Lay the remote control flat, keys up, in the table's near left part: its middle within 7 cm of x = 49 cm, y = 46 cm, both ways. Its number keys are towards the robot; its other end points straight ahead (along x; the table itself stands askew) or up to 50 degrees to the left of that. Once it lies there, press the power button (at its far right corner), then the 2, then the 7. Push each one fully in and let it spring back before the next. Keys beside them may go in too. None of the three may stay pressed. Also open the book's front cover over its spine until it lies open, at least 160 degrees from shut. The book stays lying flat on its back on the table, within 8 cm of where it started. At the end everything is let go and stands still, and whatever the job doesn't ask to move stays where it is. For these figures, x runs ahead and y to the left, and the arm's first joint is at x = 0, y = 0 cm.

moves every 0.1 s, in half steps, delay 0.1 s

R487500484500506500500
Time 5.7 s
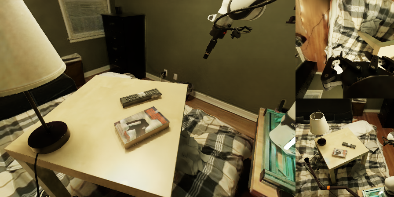C535 R577577460474596506456494410088e669480369

R475498469499514499500
R456498448500522497500
R445496431500528497500
R441494423501532496500
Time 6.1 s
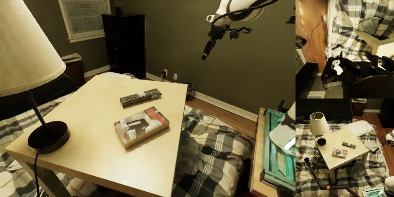C535 R573578456475597505451492413088e669480369

R461494446503524497500
R463492449503526497500
R465492448503528497500
R455492438503534497500
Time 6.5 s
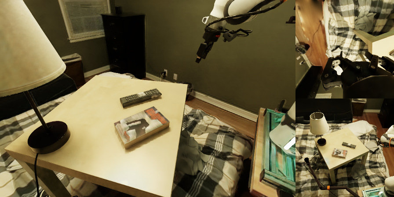C535 R564578446478597507440493420088e667479367

R465492448503526497500
R463494446503526497500
R462494445501528496500
R455494438500534494500
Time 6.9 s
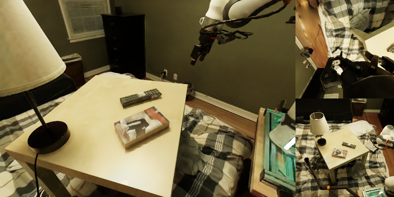C535 R557577436481598510428493430088e665479365

R465494450500526494500
R459494450500526494500
R455494449499528493500
R445494442499532493500
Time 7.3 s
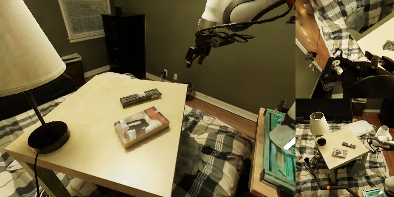C535 R551577427482598512421493439088e664479364

R455494455500526492500
R451494450499528493500
R448494447499530493500
R441492440497532492500
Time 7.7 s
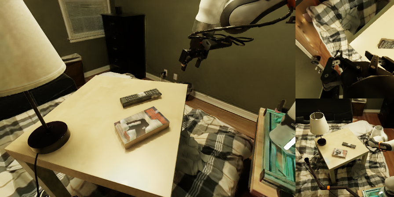C535 R545577418485598513413493451088e660479364

R451492453499526493500
R446494449499526493500
R445494447497528494500
R439494439496532493500
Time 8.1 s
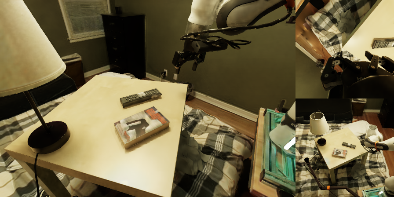C535 R537576408489599513407494465088e654479365

R451494450497526494500
R446494449499526493500
R444494446499530493500
R437494436497532494500
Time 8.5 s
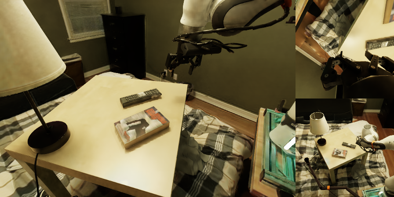C535 R530576399492599512403495477088e649479367

R446494449497526494500
R445494447497526494500
R444494446497530494500
R437492436497532494500
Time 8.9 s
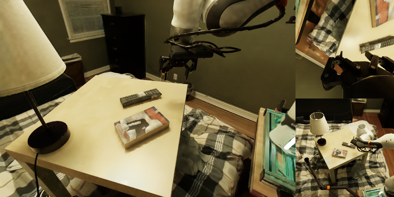C535 R523576390494599511401495491088e642480370

R446494449497526494500
R444494446497526494500
R441494443497528494500
R434494436497532494500
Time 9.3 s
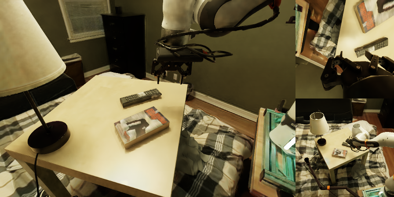C535 R516575381496599510400496504088e635482372

R445494447499526496500
R442494445499526496500
R439494442499530496500
R434492433499534496500
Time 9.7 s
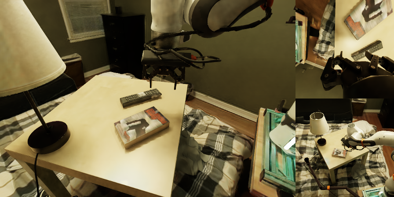C535 R509575372498600508402496517088e627485373

R444494446499526496500
R441496443497526497500
R438496443497528497500
R432492435497532497500
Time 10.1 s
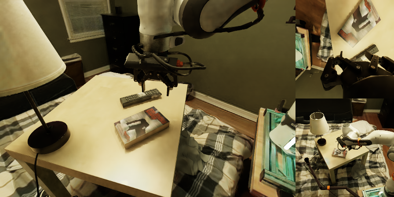C535 R502575364499600507404497529088e620488374

R444492449499526496500
R439494445499528496500
R437494445497530497500
R428494436497534497500
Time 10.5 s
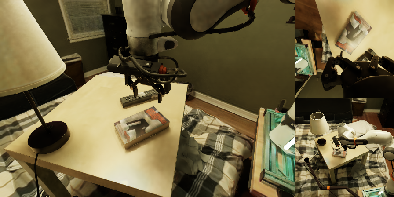C535 R494574353500600504410498543088e611494372

R441496449499526499500
R438496446499526499500
R437496442499528499500
R430492435499534499500
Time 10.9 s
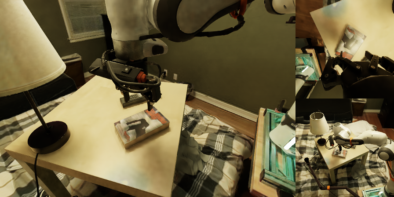C535 R488575345501600502415499553088e603499370

R441494449501526499500
R439496447500526500500
R442496450500526500500
R442494453500526500500
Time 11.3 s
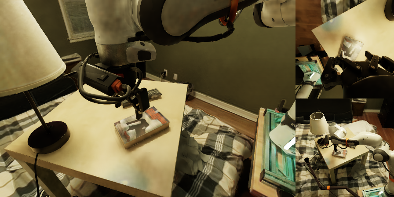C535 R481574336501600501423500563088e596507365

R448494456500522500500
R452494463500520500500
R463496474500514500500
R468496482500514500500
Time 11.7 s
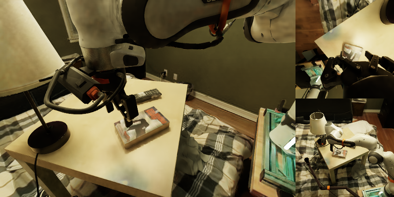C535 R475574329501600500430501571088e588518359

R470496484501512501500
R473494484500512503500e462596450
R475496483500510503500e468592453
R477496480499510501500e475578460
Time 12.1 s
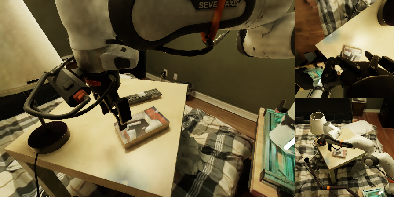C535 R473574328501600501432500573088e585526355

R480498483496512501500
R482500493494512500500
R489498497497510497500
R494494494497506497500
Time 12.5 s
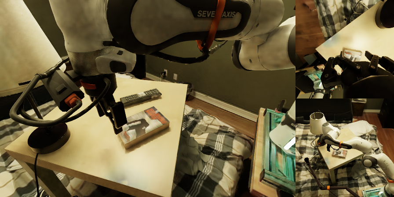C535 R470574326499600500434499576088e582532352

R497492492499504496500
R500492492
R499494493
R497494497
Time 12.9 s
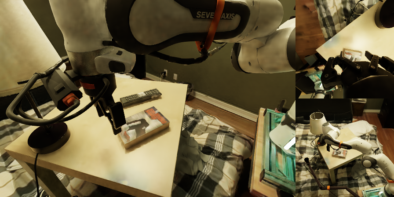C535 R470574325499600500435499576088e582534351

R496496501
R496498504
R497500503
hold
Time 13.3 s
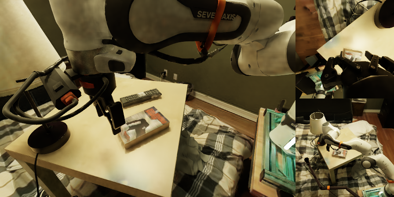C535 R470573325498600499436499577088e582535350

hold
hold
hold
R503516494500498500460
R506532489500498500460
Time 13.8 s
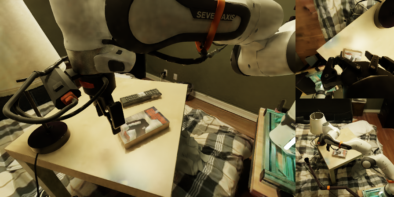C535 R470574325498600499436499577085e582535351

R507550484500498500460e522422554
R510560482500498500460e527414558
R521564487501498499460
R527560496501498499460
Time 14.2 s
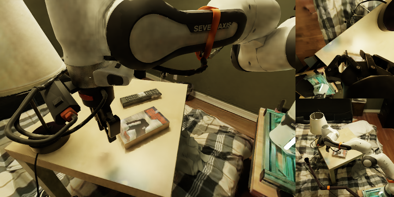C535 R468581322497600499435499576049e582532353

R525560503501500499460
R525564509500500497466
R531552517500502497476
R535540527499502499486e534426528
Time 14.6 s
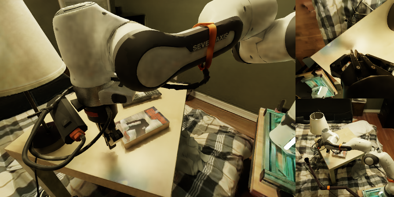C535 R469592321498600500435499576004e584527357

R542520534e544412527
R549504544
R555492550
R558492550
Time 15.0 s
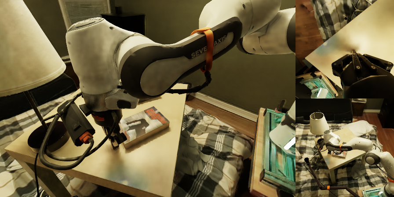C535 R471596324498600499436500577000e586522360

R559494551
R559500551e558416521
R561502553e559420514
R563504553
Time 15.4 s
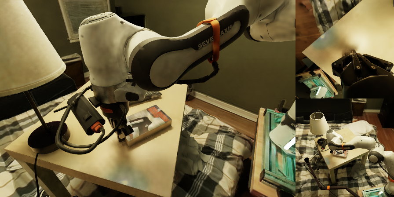C535 R475594331498600499436500577000e591514363

R563502550
R563502550
R554502537
R545504526
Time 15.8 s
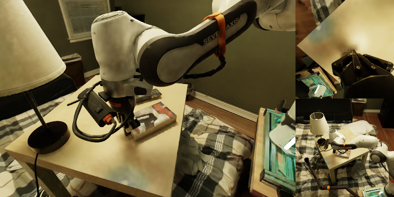C535 R480594337498600500436499577000e595508364

R532492510
R520480497
R517450494e523476486
R517422494e526474483
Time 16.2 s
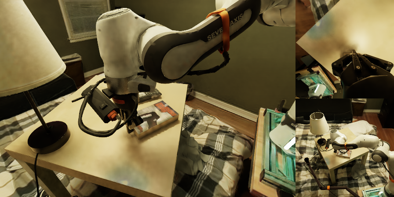C535 R481592337497600500436498577000e597506364

R520408517499500499540
R522406540499502499540
R527432569497508497540
R529462592499512496540
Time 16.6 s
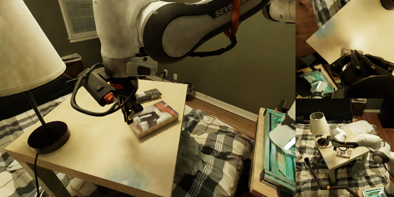C535 R481579340496600501438497578021e600503363

R529484601497512494540
R532498603496512496540
R535500601496512496540e532472521
R538500598496514496537e535470519
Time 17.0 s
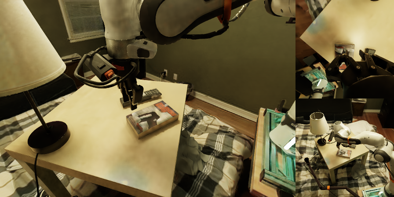C535 R481576353497600501443497582055e602501366

R539496596496514496527
R539494593497514497518
R541494592496514499508
R542496588494512497500
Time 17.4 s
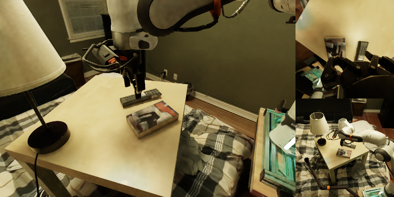C535 R482574368497600502450497586087e603499369

R539498579494510497500
R537500568494510497500
R537502554494508497500
R535502541494506497500
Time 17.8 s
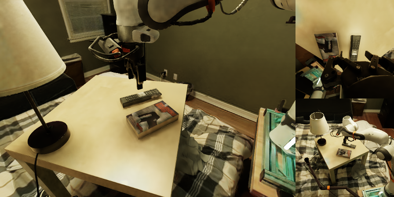C535 R484573381497600502456497590087e605498372

R534504528494504497500
R531504523494502497500
R531504520494502497500e518484499
R531504520494502497500e520484497
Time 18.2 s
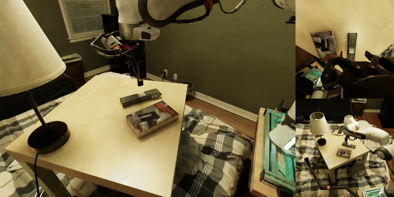C535 R485572384497600501458497591087e605498373

R531504523
R531504520
R531504517496502496500
R530504513
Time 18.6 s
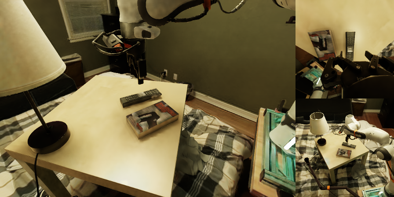C535 R485572388497600501459497591087e605498373

R530506507
R528506503
R527504502
R527506502
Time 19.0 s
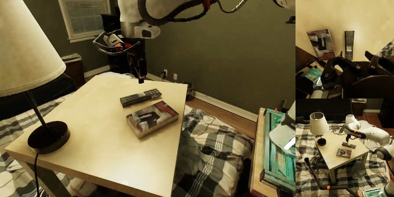C535 R485572389497600501460497592087e605498373

R527504502
R524504501
R518502501
R513502501
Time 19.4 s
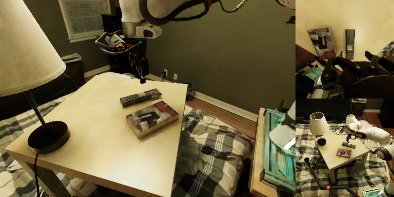C535 R488573389498600500460499592087e607497373

R506502500
hold
R494502500
R492502500
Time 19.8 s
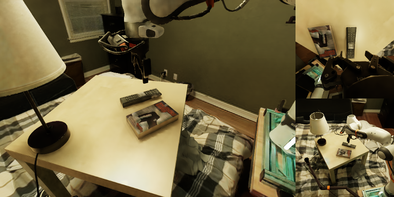C535 R490573389499600499460500592087e608496373

R492500500
R492500500
R492500500
R492500500
R492500500
R493500501
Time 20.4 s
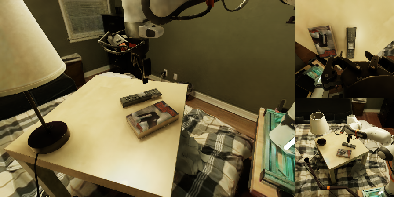C535 R489573389499600499460500592087e608496373

R494502500
R496502501
R496502501
R489518497500500500479
R482536493500502500479
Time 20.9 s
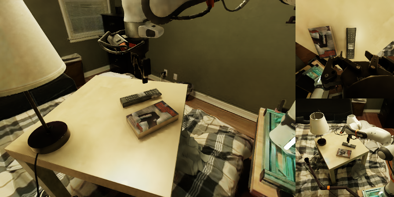C535 R489573389498600499460500591086e608496373

R477564491500502500482
R477586491500502500492
R482592490
R490590493
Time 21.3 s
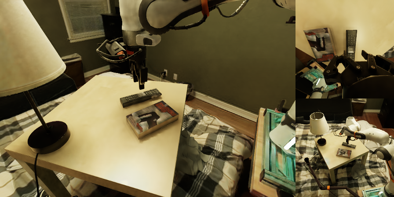C535 R485582388498600499459500591066e604499373

R497580494
R503566494
R506554494
R507534496e497502486
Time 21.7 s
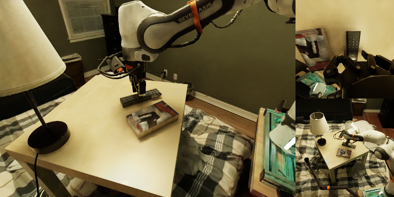C535 R484594387498600499459500591066e601502373

R507518496e500498486
R508506497501502499460
R507500499503502500460
R507500499503500500460
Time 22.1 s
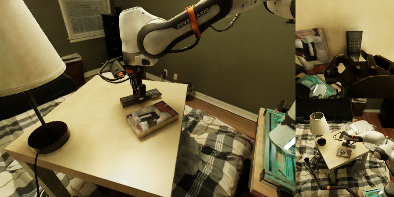C535 R484596387498600499460500592053e600502372

R507500499501500499460
R507500499500500500460
R507500499500500500460
R507500499500500500460
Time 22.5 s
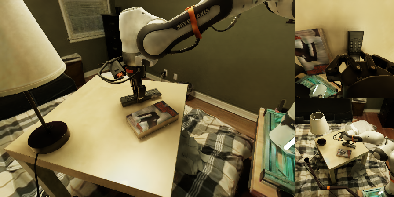C535 R484596387498600499461500592050e600502371

R507500499
R507500499
R506500500
R504502499
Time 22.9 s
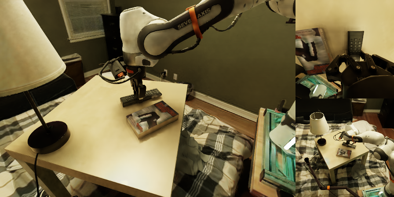C535 R485596387498600499461500592050e601502371

R503472500
R503444500
R500426500500498500490
R503414500501494499490
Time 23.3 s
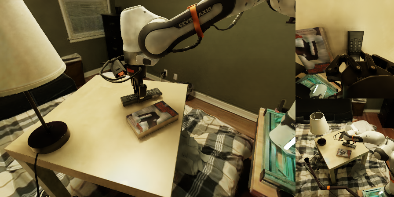C535 R485594387498600499461500592050e602501371

R499422501501484499490
R497438503501472499490
R493450504503462497490
R493456504503456497490
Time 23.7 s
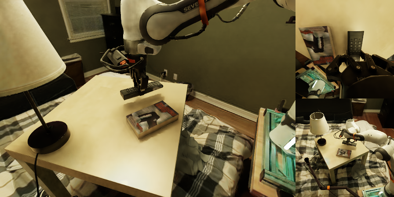C535 R486585386497600499453500588050e605498371

R491456506503452497490
R493454507504450499490
R493450510504448499490
R494448514504448499490
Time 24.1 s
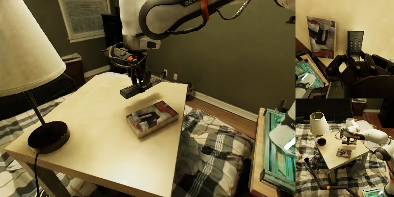C535 R486581386497600498433500574050e605498371

R494448514504448499490
R494448514504448499490
R494450514507448499490
R494450514507450499490
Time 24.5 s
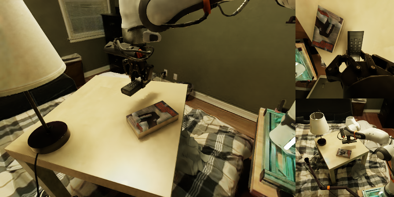C535 R486576386497600497414499551050e606498372

R494456514507460499490
R494460514504468499490
R496470516504480499490
R496476516504488499490
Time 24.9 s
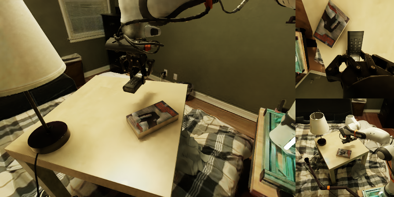C535 R486572386497600498406498535050e606497373

R497480517506494497490
R497482514506498497490
R497482514
R496480516
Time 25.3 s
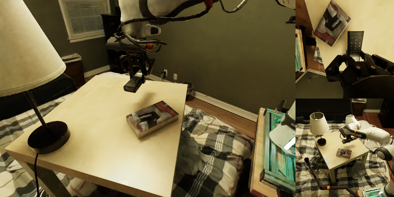C535 R486572386497600498405498532050e606497373

R493482513
R493488510
R493498504
R492506500
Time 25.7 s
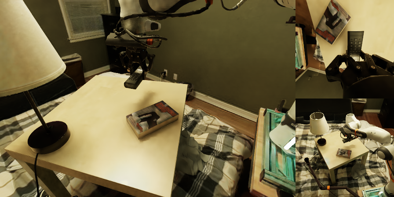C535 R486569388498600500405498532050e606497374

R493510499
R494508497
R496504499
hold
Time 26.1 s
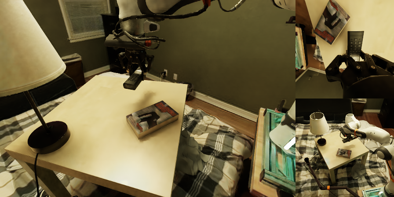C535 R485570388498600500405499532050e605498374

R500496500
R503496500
R503498500
R504498499
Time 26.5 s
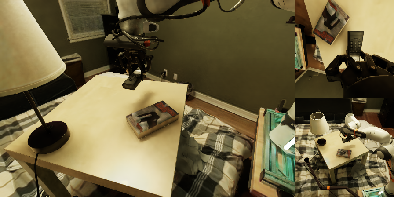C535 R485570388498600500405498532050e605499373

R504498499
R504498499
R504498499
R504498499
R507500484500486500490
R510504468500474500490
R514506449500458500490
R520508435500448500490
R523510429501444501490
R524512431501440501490
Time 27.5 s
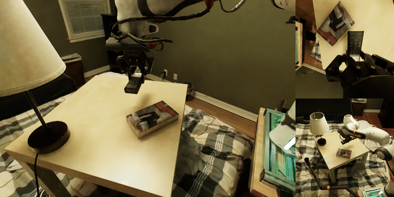C535 R486571379499600499401500512050e605498372

R521512434503440503490
R520512435501438504490
R519514436501438504490
R519514436501438504490
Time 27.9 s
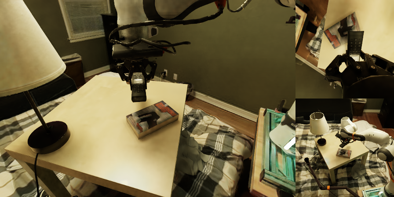C535 R488572369500600499401500487050e607496370

R519514436501438504490
R520514435501438504490
R520514435500438506490
R519514436500438506490
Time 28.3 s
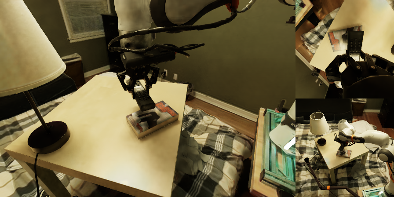C535 R490573359501600499409500459050e609495368

R519512436500438506490
R517512438501440504490
R517512438503440506490
R516514436503438506490
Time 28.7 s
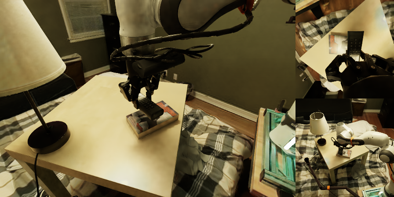C535 R492575347501600499426500433050e610494366

R517514435501438504490
R517514435500438506490
R516514436500438506490
R514514438500438506490
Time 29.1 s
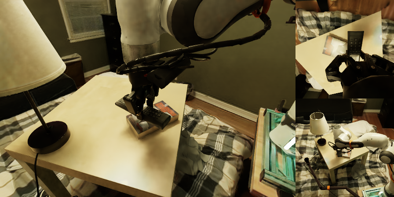C535 R494576338501600500446500416050e610494364

R514512438501438504490
R514512435501438504490
R510520439500442506490
R509530443500446506490
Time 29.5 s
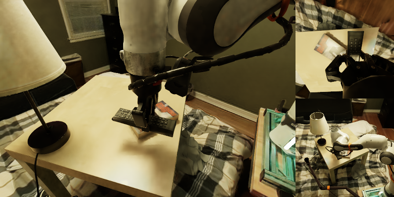C535 R496577328501600500472500404050e611494362

R503560460500460506490
R499584476500472506490
R493590487499482504490
R492586494500488503490
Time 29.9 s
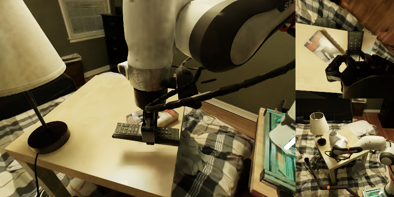C535 R498585321500600500490500401050e610494361

R490576499499490504490
R490560499499492504490
R492550500499494504490
R492534503499494504490
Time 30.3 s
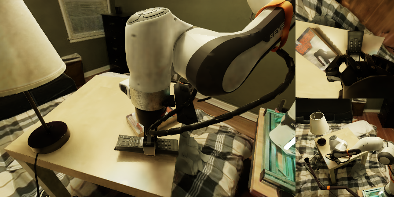C535 R498594320500600500491500400050e608496361

R492522503499496504490
R492512503499496504517
R493510504499496504517
R493510504499496504517
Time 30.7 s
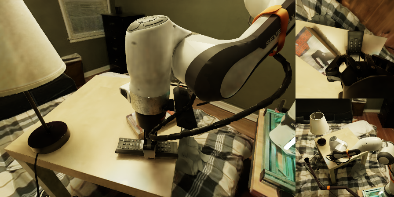C535 R498595320500600500492500400055e607497361

R493510504499496504511
R496512504
R500510503
R501508501
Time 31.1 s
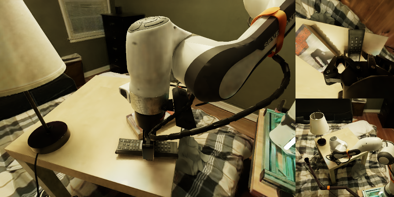C535 R497596321499600500493500400066e607497361

hold
hold
hold
hold
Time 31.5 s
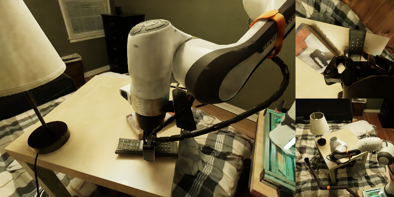C535 R497597321498600500493500400066e607496361

hold
R500466500
R501434499
R496414501500500503500
R494404503501500504500
R469426506501500513460
R445452510501502521460
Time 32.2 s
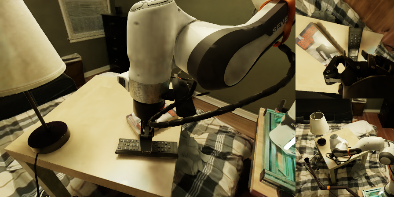C535 R494587321494600500494500400065e609495361

R422476515501502530460
R411492518503504534460
R416500518503506531460
R431510512503506525467
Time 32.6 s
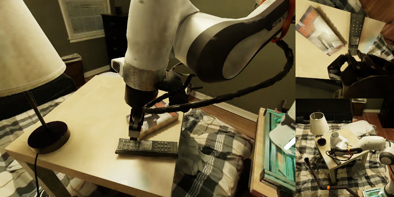C535 R482581325477597501494499400023e610494362

R443512505501506521477
R452512503501506518487
R460512500500506514500
R473510498500506508500
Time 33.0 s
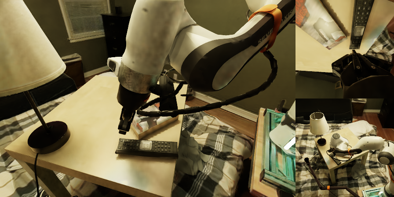C535 R475582326467594502494500400000e608496362

R483514497500506506500
R489518497
R490522496
R490524496
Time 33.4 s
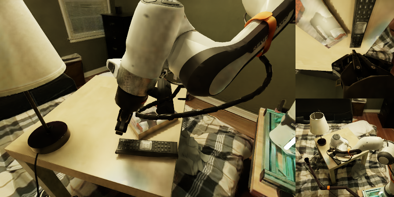C535 R473583326465594502493500400000e607496362

R490526496
R492522497
R493516496
R494512497
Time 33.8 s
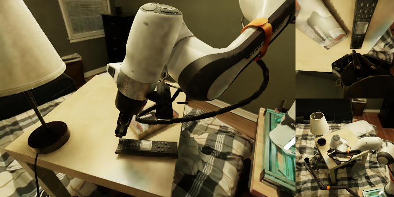C535 R473586326465594502493500400000e606497362

R494508497
R494506497
R496506496
R496504496
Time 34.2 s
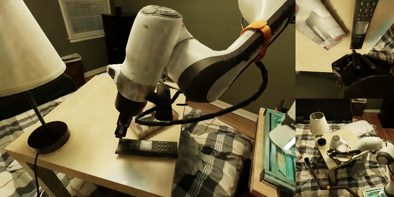C535 R473586326465594503492500400000e606497361

R496502499
R496500501
R496498501
R496498501
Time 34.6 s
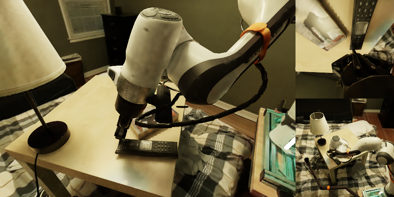C535 R473587326465594503491499400000e606498361

R497498500
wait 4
R500506497
R501514496
R497520497
R494526497
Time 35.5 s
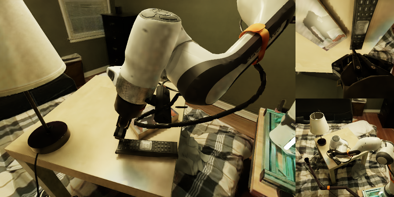C535 R472588326465594503491500400000e605498361

R493528499
R493528499
R496520499
R499516499
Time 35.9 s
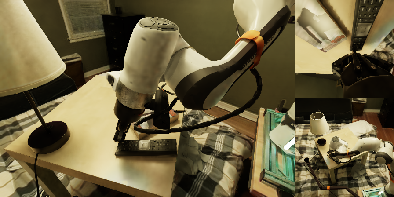C535 R471591326464593503491500400000e604499361

R500516500
R500516500
R503500500
R504484499
R507458499
R511434500
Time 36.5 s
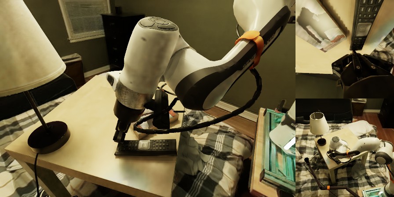C535 R471590326464593503491499400000e604499361

R538440496
R569456490
R599474483
R623488482
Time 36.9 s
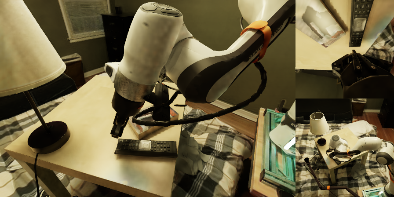C535 R472584324462593503491500400000e607496361

R633494483499504496500
R609492490
R603492496
R593492500
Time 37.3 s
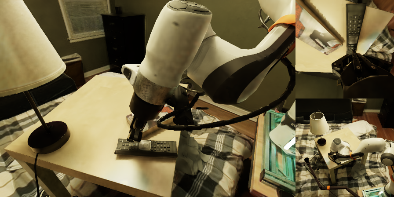C535 R484584321464593503491500400000e614492361

R588494500
R582494497
R574494497
R564494499
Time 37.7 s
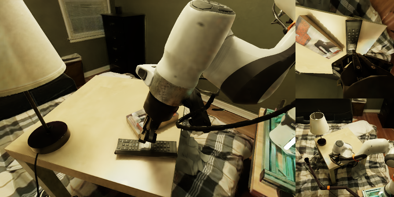C535 R492584320464593503490500400000e620488361

R554498503
R545504503
R541508504
R540510503
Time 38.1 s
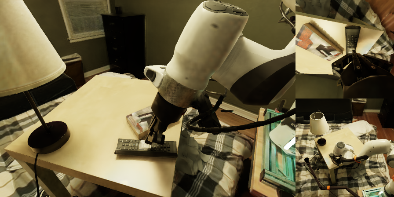C535 R496585319464593503490499400000e623487361

R537510503
R534504503
R530498504
R528494506
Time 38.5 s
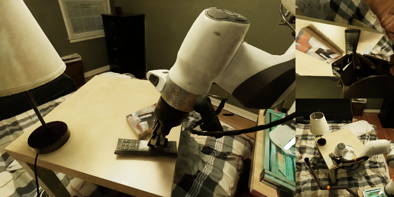C535 R497588319465593502490499401000e623487361

R525490506
R525490506
R524490507
R518492504
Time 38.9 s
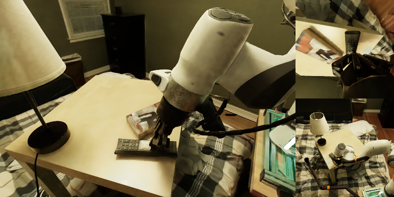C535 R499587319464593503490499401000e624486361

R510496504
hold
R497504500
R494504500
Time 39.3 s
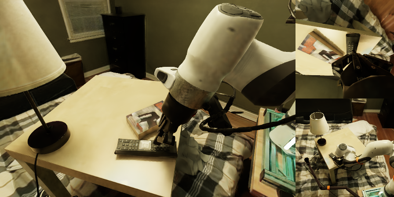C535 R501586320464593503490499401000e627485361

R494504500
R493504499
R493504499
R494504497
R494504497
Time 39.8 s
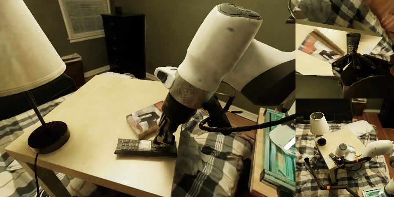C535 R501586320464593503489499401000e627485361

R494504497
R494502497
R494500497
R494498497
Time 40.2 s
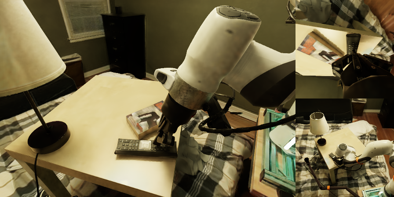C535 R501587320464593503490499401000e627485361

R496496499
hold
hold
hold
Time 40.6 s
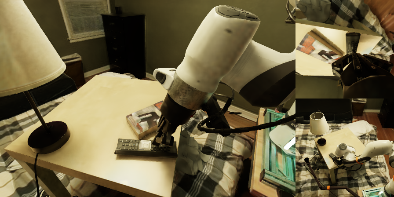C535 R500587320464593503490499401000e626485361

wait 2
R500502506
R497502508
R497510508
R497518506
R499524501
R499528501
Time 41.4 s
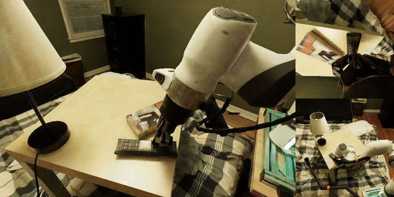C535 R500588320465594503489499401000e626486361

R497522500
R499520501
R499520501
R499520501
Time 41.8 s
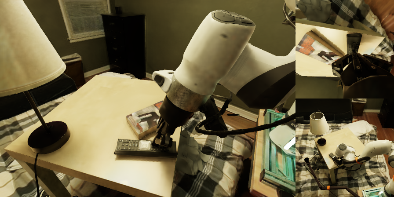C535 R500589320464593503490499401000e625486361

R500486503
R501452501
R511454494
R523462489
R535476485503498497500
R540486486
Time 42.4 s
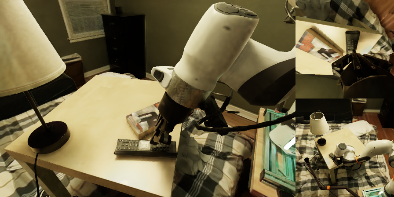C535 R499585318463593503490499400000e626485361

R538494490
R535500496
R534504500501500499500
R533506502
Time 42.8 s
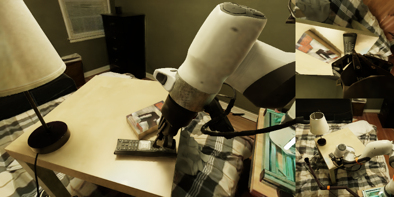C535 R501586317464593502492499400000e626485361

R528504500
R525498500
R520494500
R517490500
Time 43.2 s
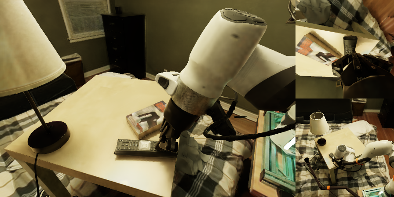C535 R503588317465594503492500400000e626485361

R517488500
R516488501
R516488501
R516488501
R513490504
R508492506
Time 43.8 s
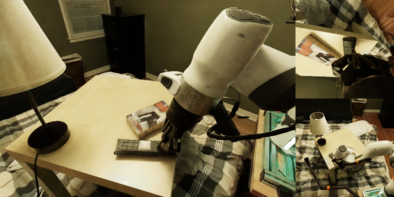C535 R504587316464593503492499400000e628485361

R503498506
R499500504
R496504501
R496504499
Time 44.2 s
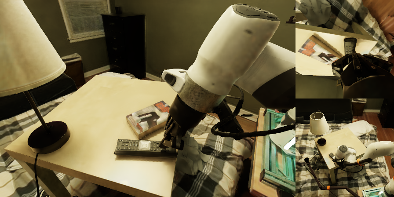C535 R505586317464593503491500400000e630484361

R496504499
R496502496
R496502496
R496502496
R496502499
R496502499
R496502499
R492504497
R487504496
R487510496
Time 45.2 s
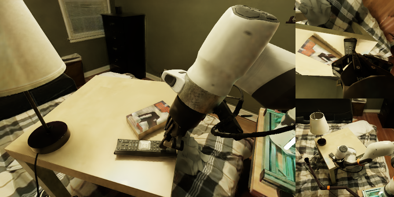C535 R505587317464593503492500400000e629484361

R489514497
R490522499
R493526499
R494520500
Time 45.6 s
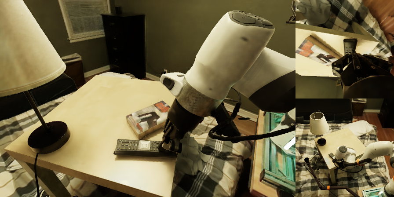C535 R504589317463593503492500400000e628485361

R499520499
R499520499
R500520500
R500486500
R501452499
R503444503499506496500
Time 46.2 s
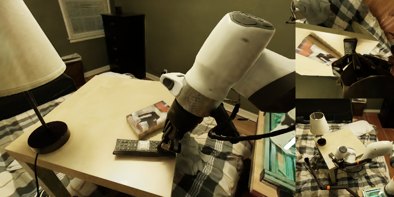C535 R504588316463593503492500400000e628485361

R507440507499510496500
R515452518499522496500
R523466528499534496500
R527476535499544496500
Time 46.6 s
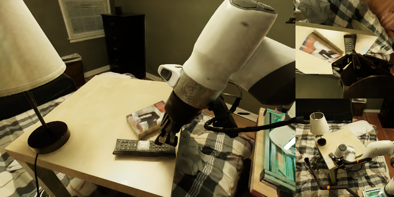C535 R502583318463593504485499401000e629484361

R527480544501550496500
R525480548501554496500
R524478550501556499500
R522478548501556499500
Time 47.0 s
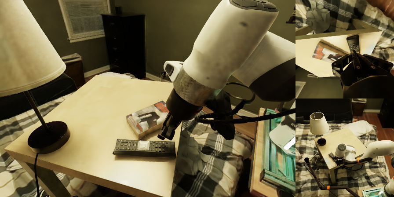C535 R505583324467594513459498409000e630484361

R522478548501556499500
R524478547501554499500
R521476544501550499500
R520478534501540499500
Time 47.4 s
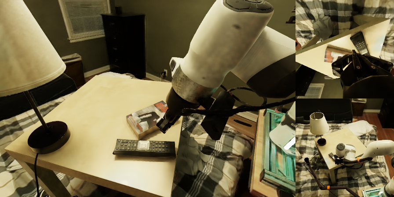C535 R507583330471594519438497421000e630484361

R518478530503534497500
R517480526503530497500
R517480526503528497500
R514482523501528499500
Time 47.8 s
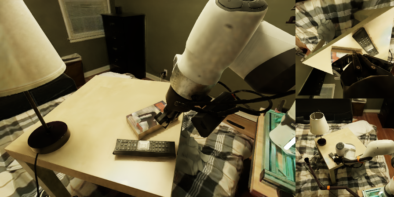C535 R508582334475594524424497435000e630484361

R514482523501526499500
R515484521503526497500
R513484516503518497500
R511484509503512497500
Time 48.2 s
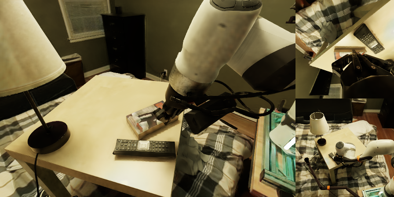C535 R509582337478594527418497443000e630484361

R507486504503506497500
R508486503
R507488501
R507488501
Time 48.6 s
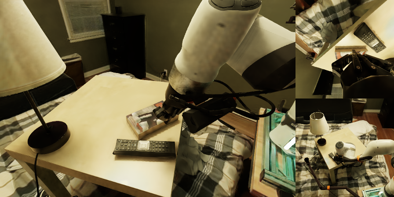C535 R510582338479594528416497446000e630484361

R506488500
R504492501
R503496500
hold
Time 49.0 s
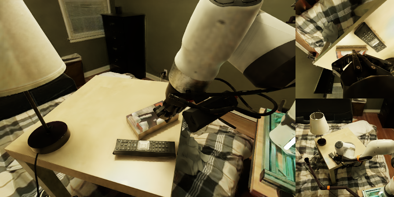C535 R510580338480594529416498446000e630484361

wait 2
R501528499
R500554500499496499500
R500578500
R497594500
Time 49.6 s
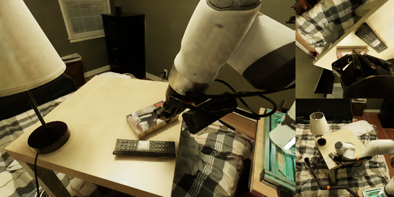C535 R511583338481594529416500446000e629484360

R493582501
R493562501
R493534501
R493516501497498506500
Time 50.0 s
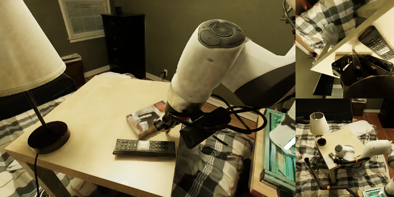C535 R511594338482594529416501446000e625486360

R491506506497498506500
R489502511497498506500
R486502517
R483502520
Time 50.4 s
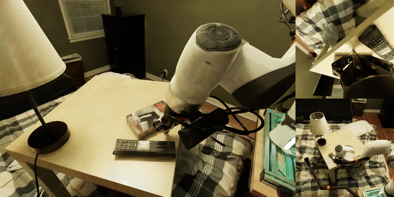C535 R510594339482594529416500446000e624486360

R480498523
R480494523
R479486521499496504500
R479478521499494504500
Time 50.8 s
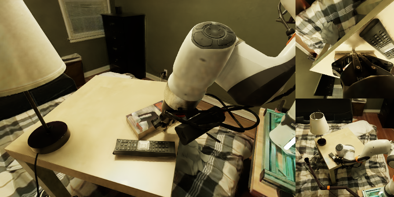C535 R509594342482594529415500447000e624486361

R477472523499494504500
R479466527500494503500
R477456534
R479450538
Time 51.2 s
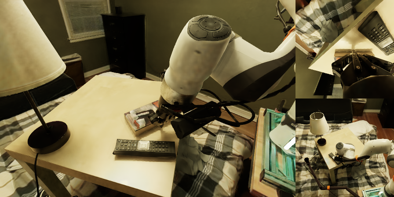C535 R506591344480594529415499447000e624486361

R474436548
R472428554
R466422565
R460420571494496497500
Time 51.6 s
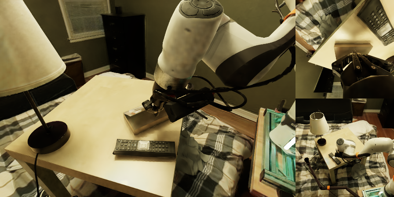C535 R501582351479593530416498446000e625486363

R456436578494496497500
R453452578494496497500
R463472559
R457496556496496496500
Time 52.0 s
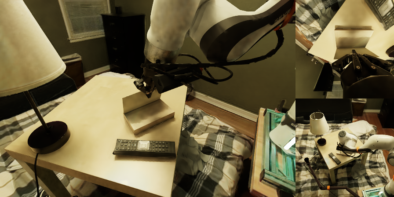C535 R495571364479593530416498446000e624486365

R450512558496496496500
R457516542496496496500
R453528549497496497500
R450536549496496499500
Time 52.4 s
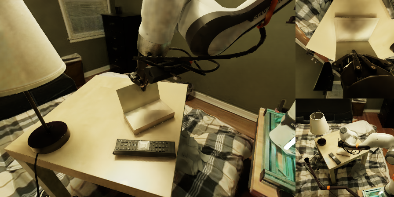C535 R491572371480593530416499446000e621487367

R456518541496496499500
R459496532494496500500
R473450510494494503540
R490412490494494503540
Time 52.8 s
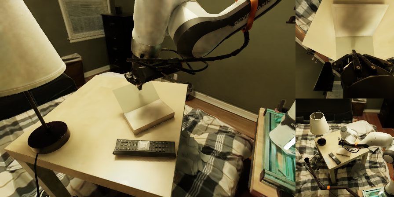C535 R486573378480593531415499447002e617489368

R507386476494496500540
R521372465496496499540
R523386463496496499540
R521408468496494499540
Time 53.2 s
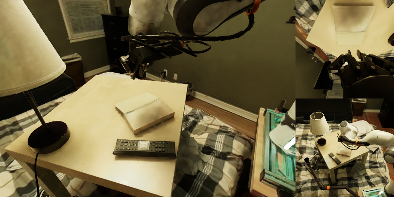C535 R487556375479593530415499447041e619488367

R514448477496494499540
R509480489497496497537
R503500494496496496528
R501506496496496496518
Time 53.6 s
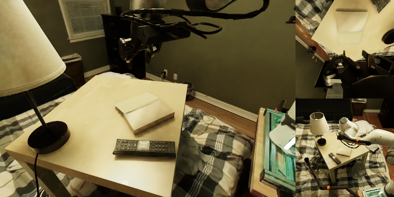C535 R488549373479593530415498447074e622487366

R499504496496496499509
R497504494496496499500
R496504496
R496502499
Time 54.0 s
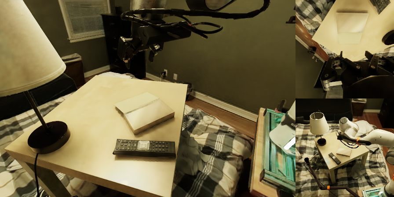C535 R489549372480593529416499446087e622487366

R496502501
R494500503
R496500501
R494500500
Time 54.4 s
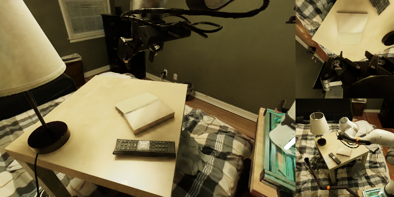C535 R489549373480594529416499445087e622487367

R496500499
hold
hold
hold
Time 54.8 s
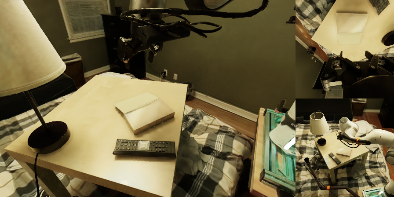C535 R488549372480594528416499445087e621487367

hold
hold
hold
hold
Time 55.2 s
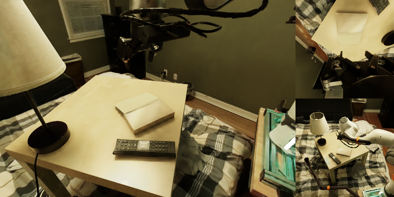C535 R488549373480594528416499445087e621487367

hold
hold
hold
hold
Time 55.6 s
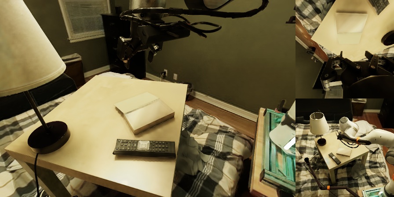C535 R488549372480594528416498445087e621487367

hold
hold
hold
hold
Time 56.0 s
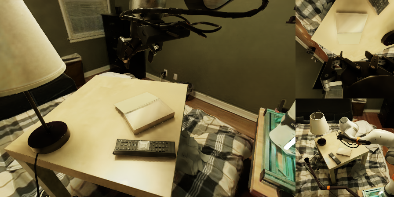C535 R488549372480594528416498445087e621487367

done
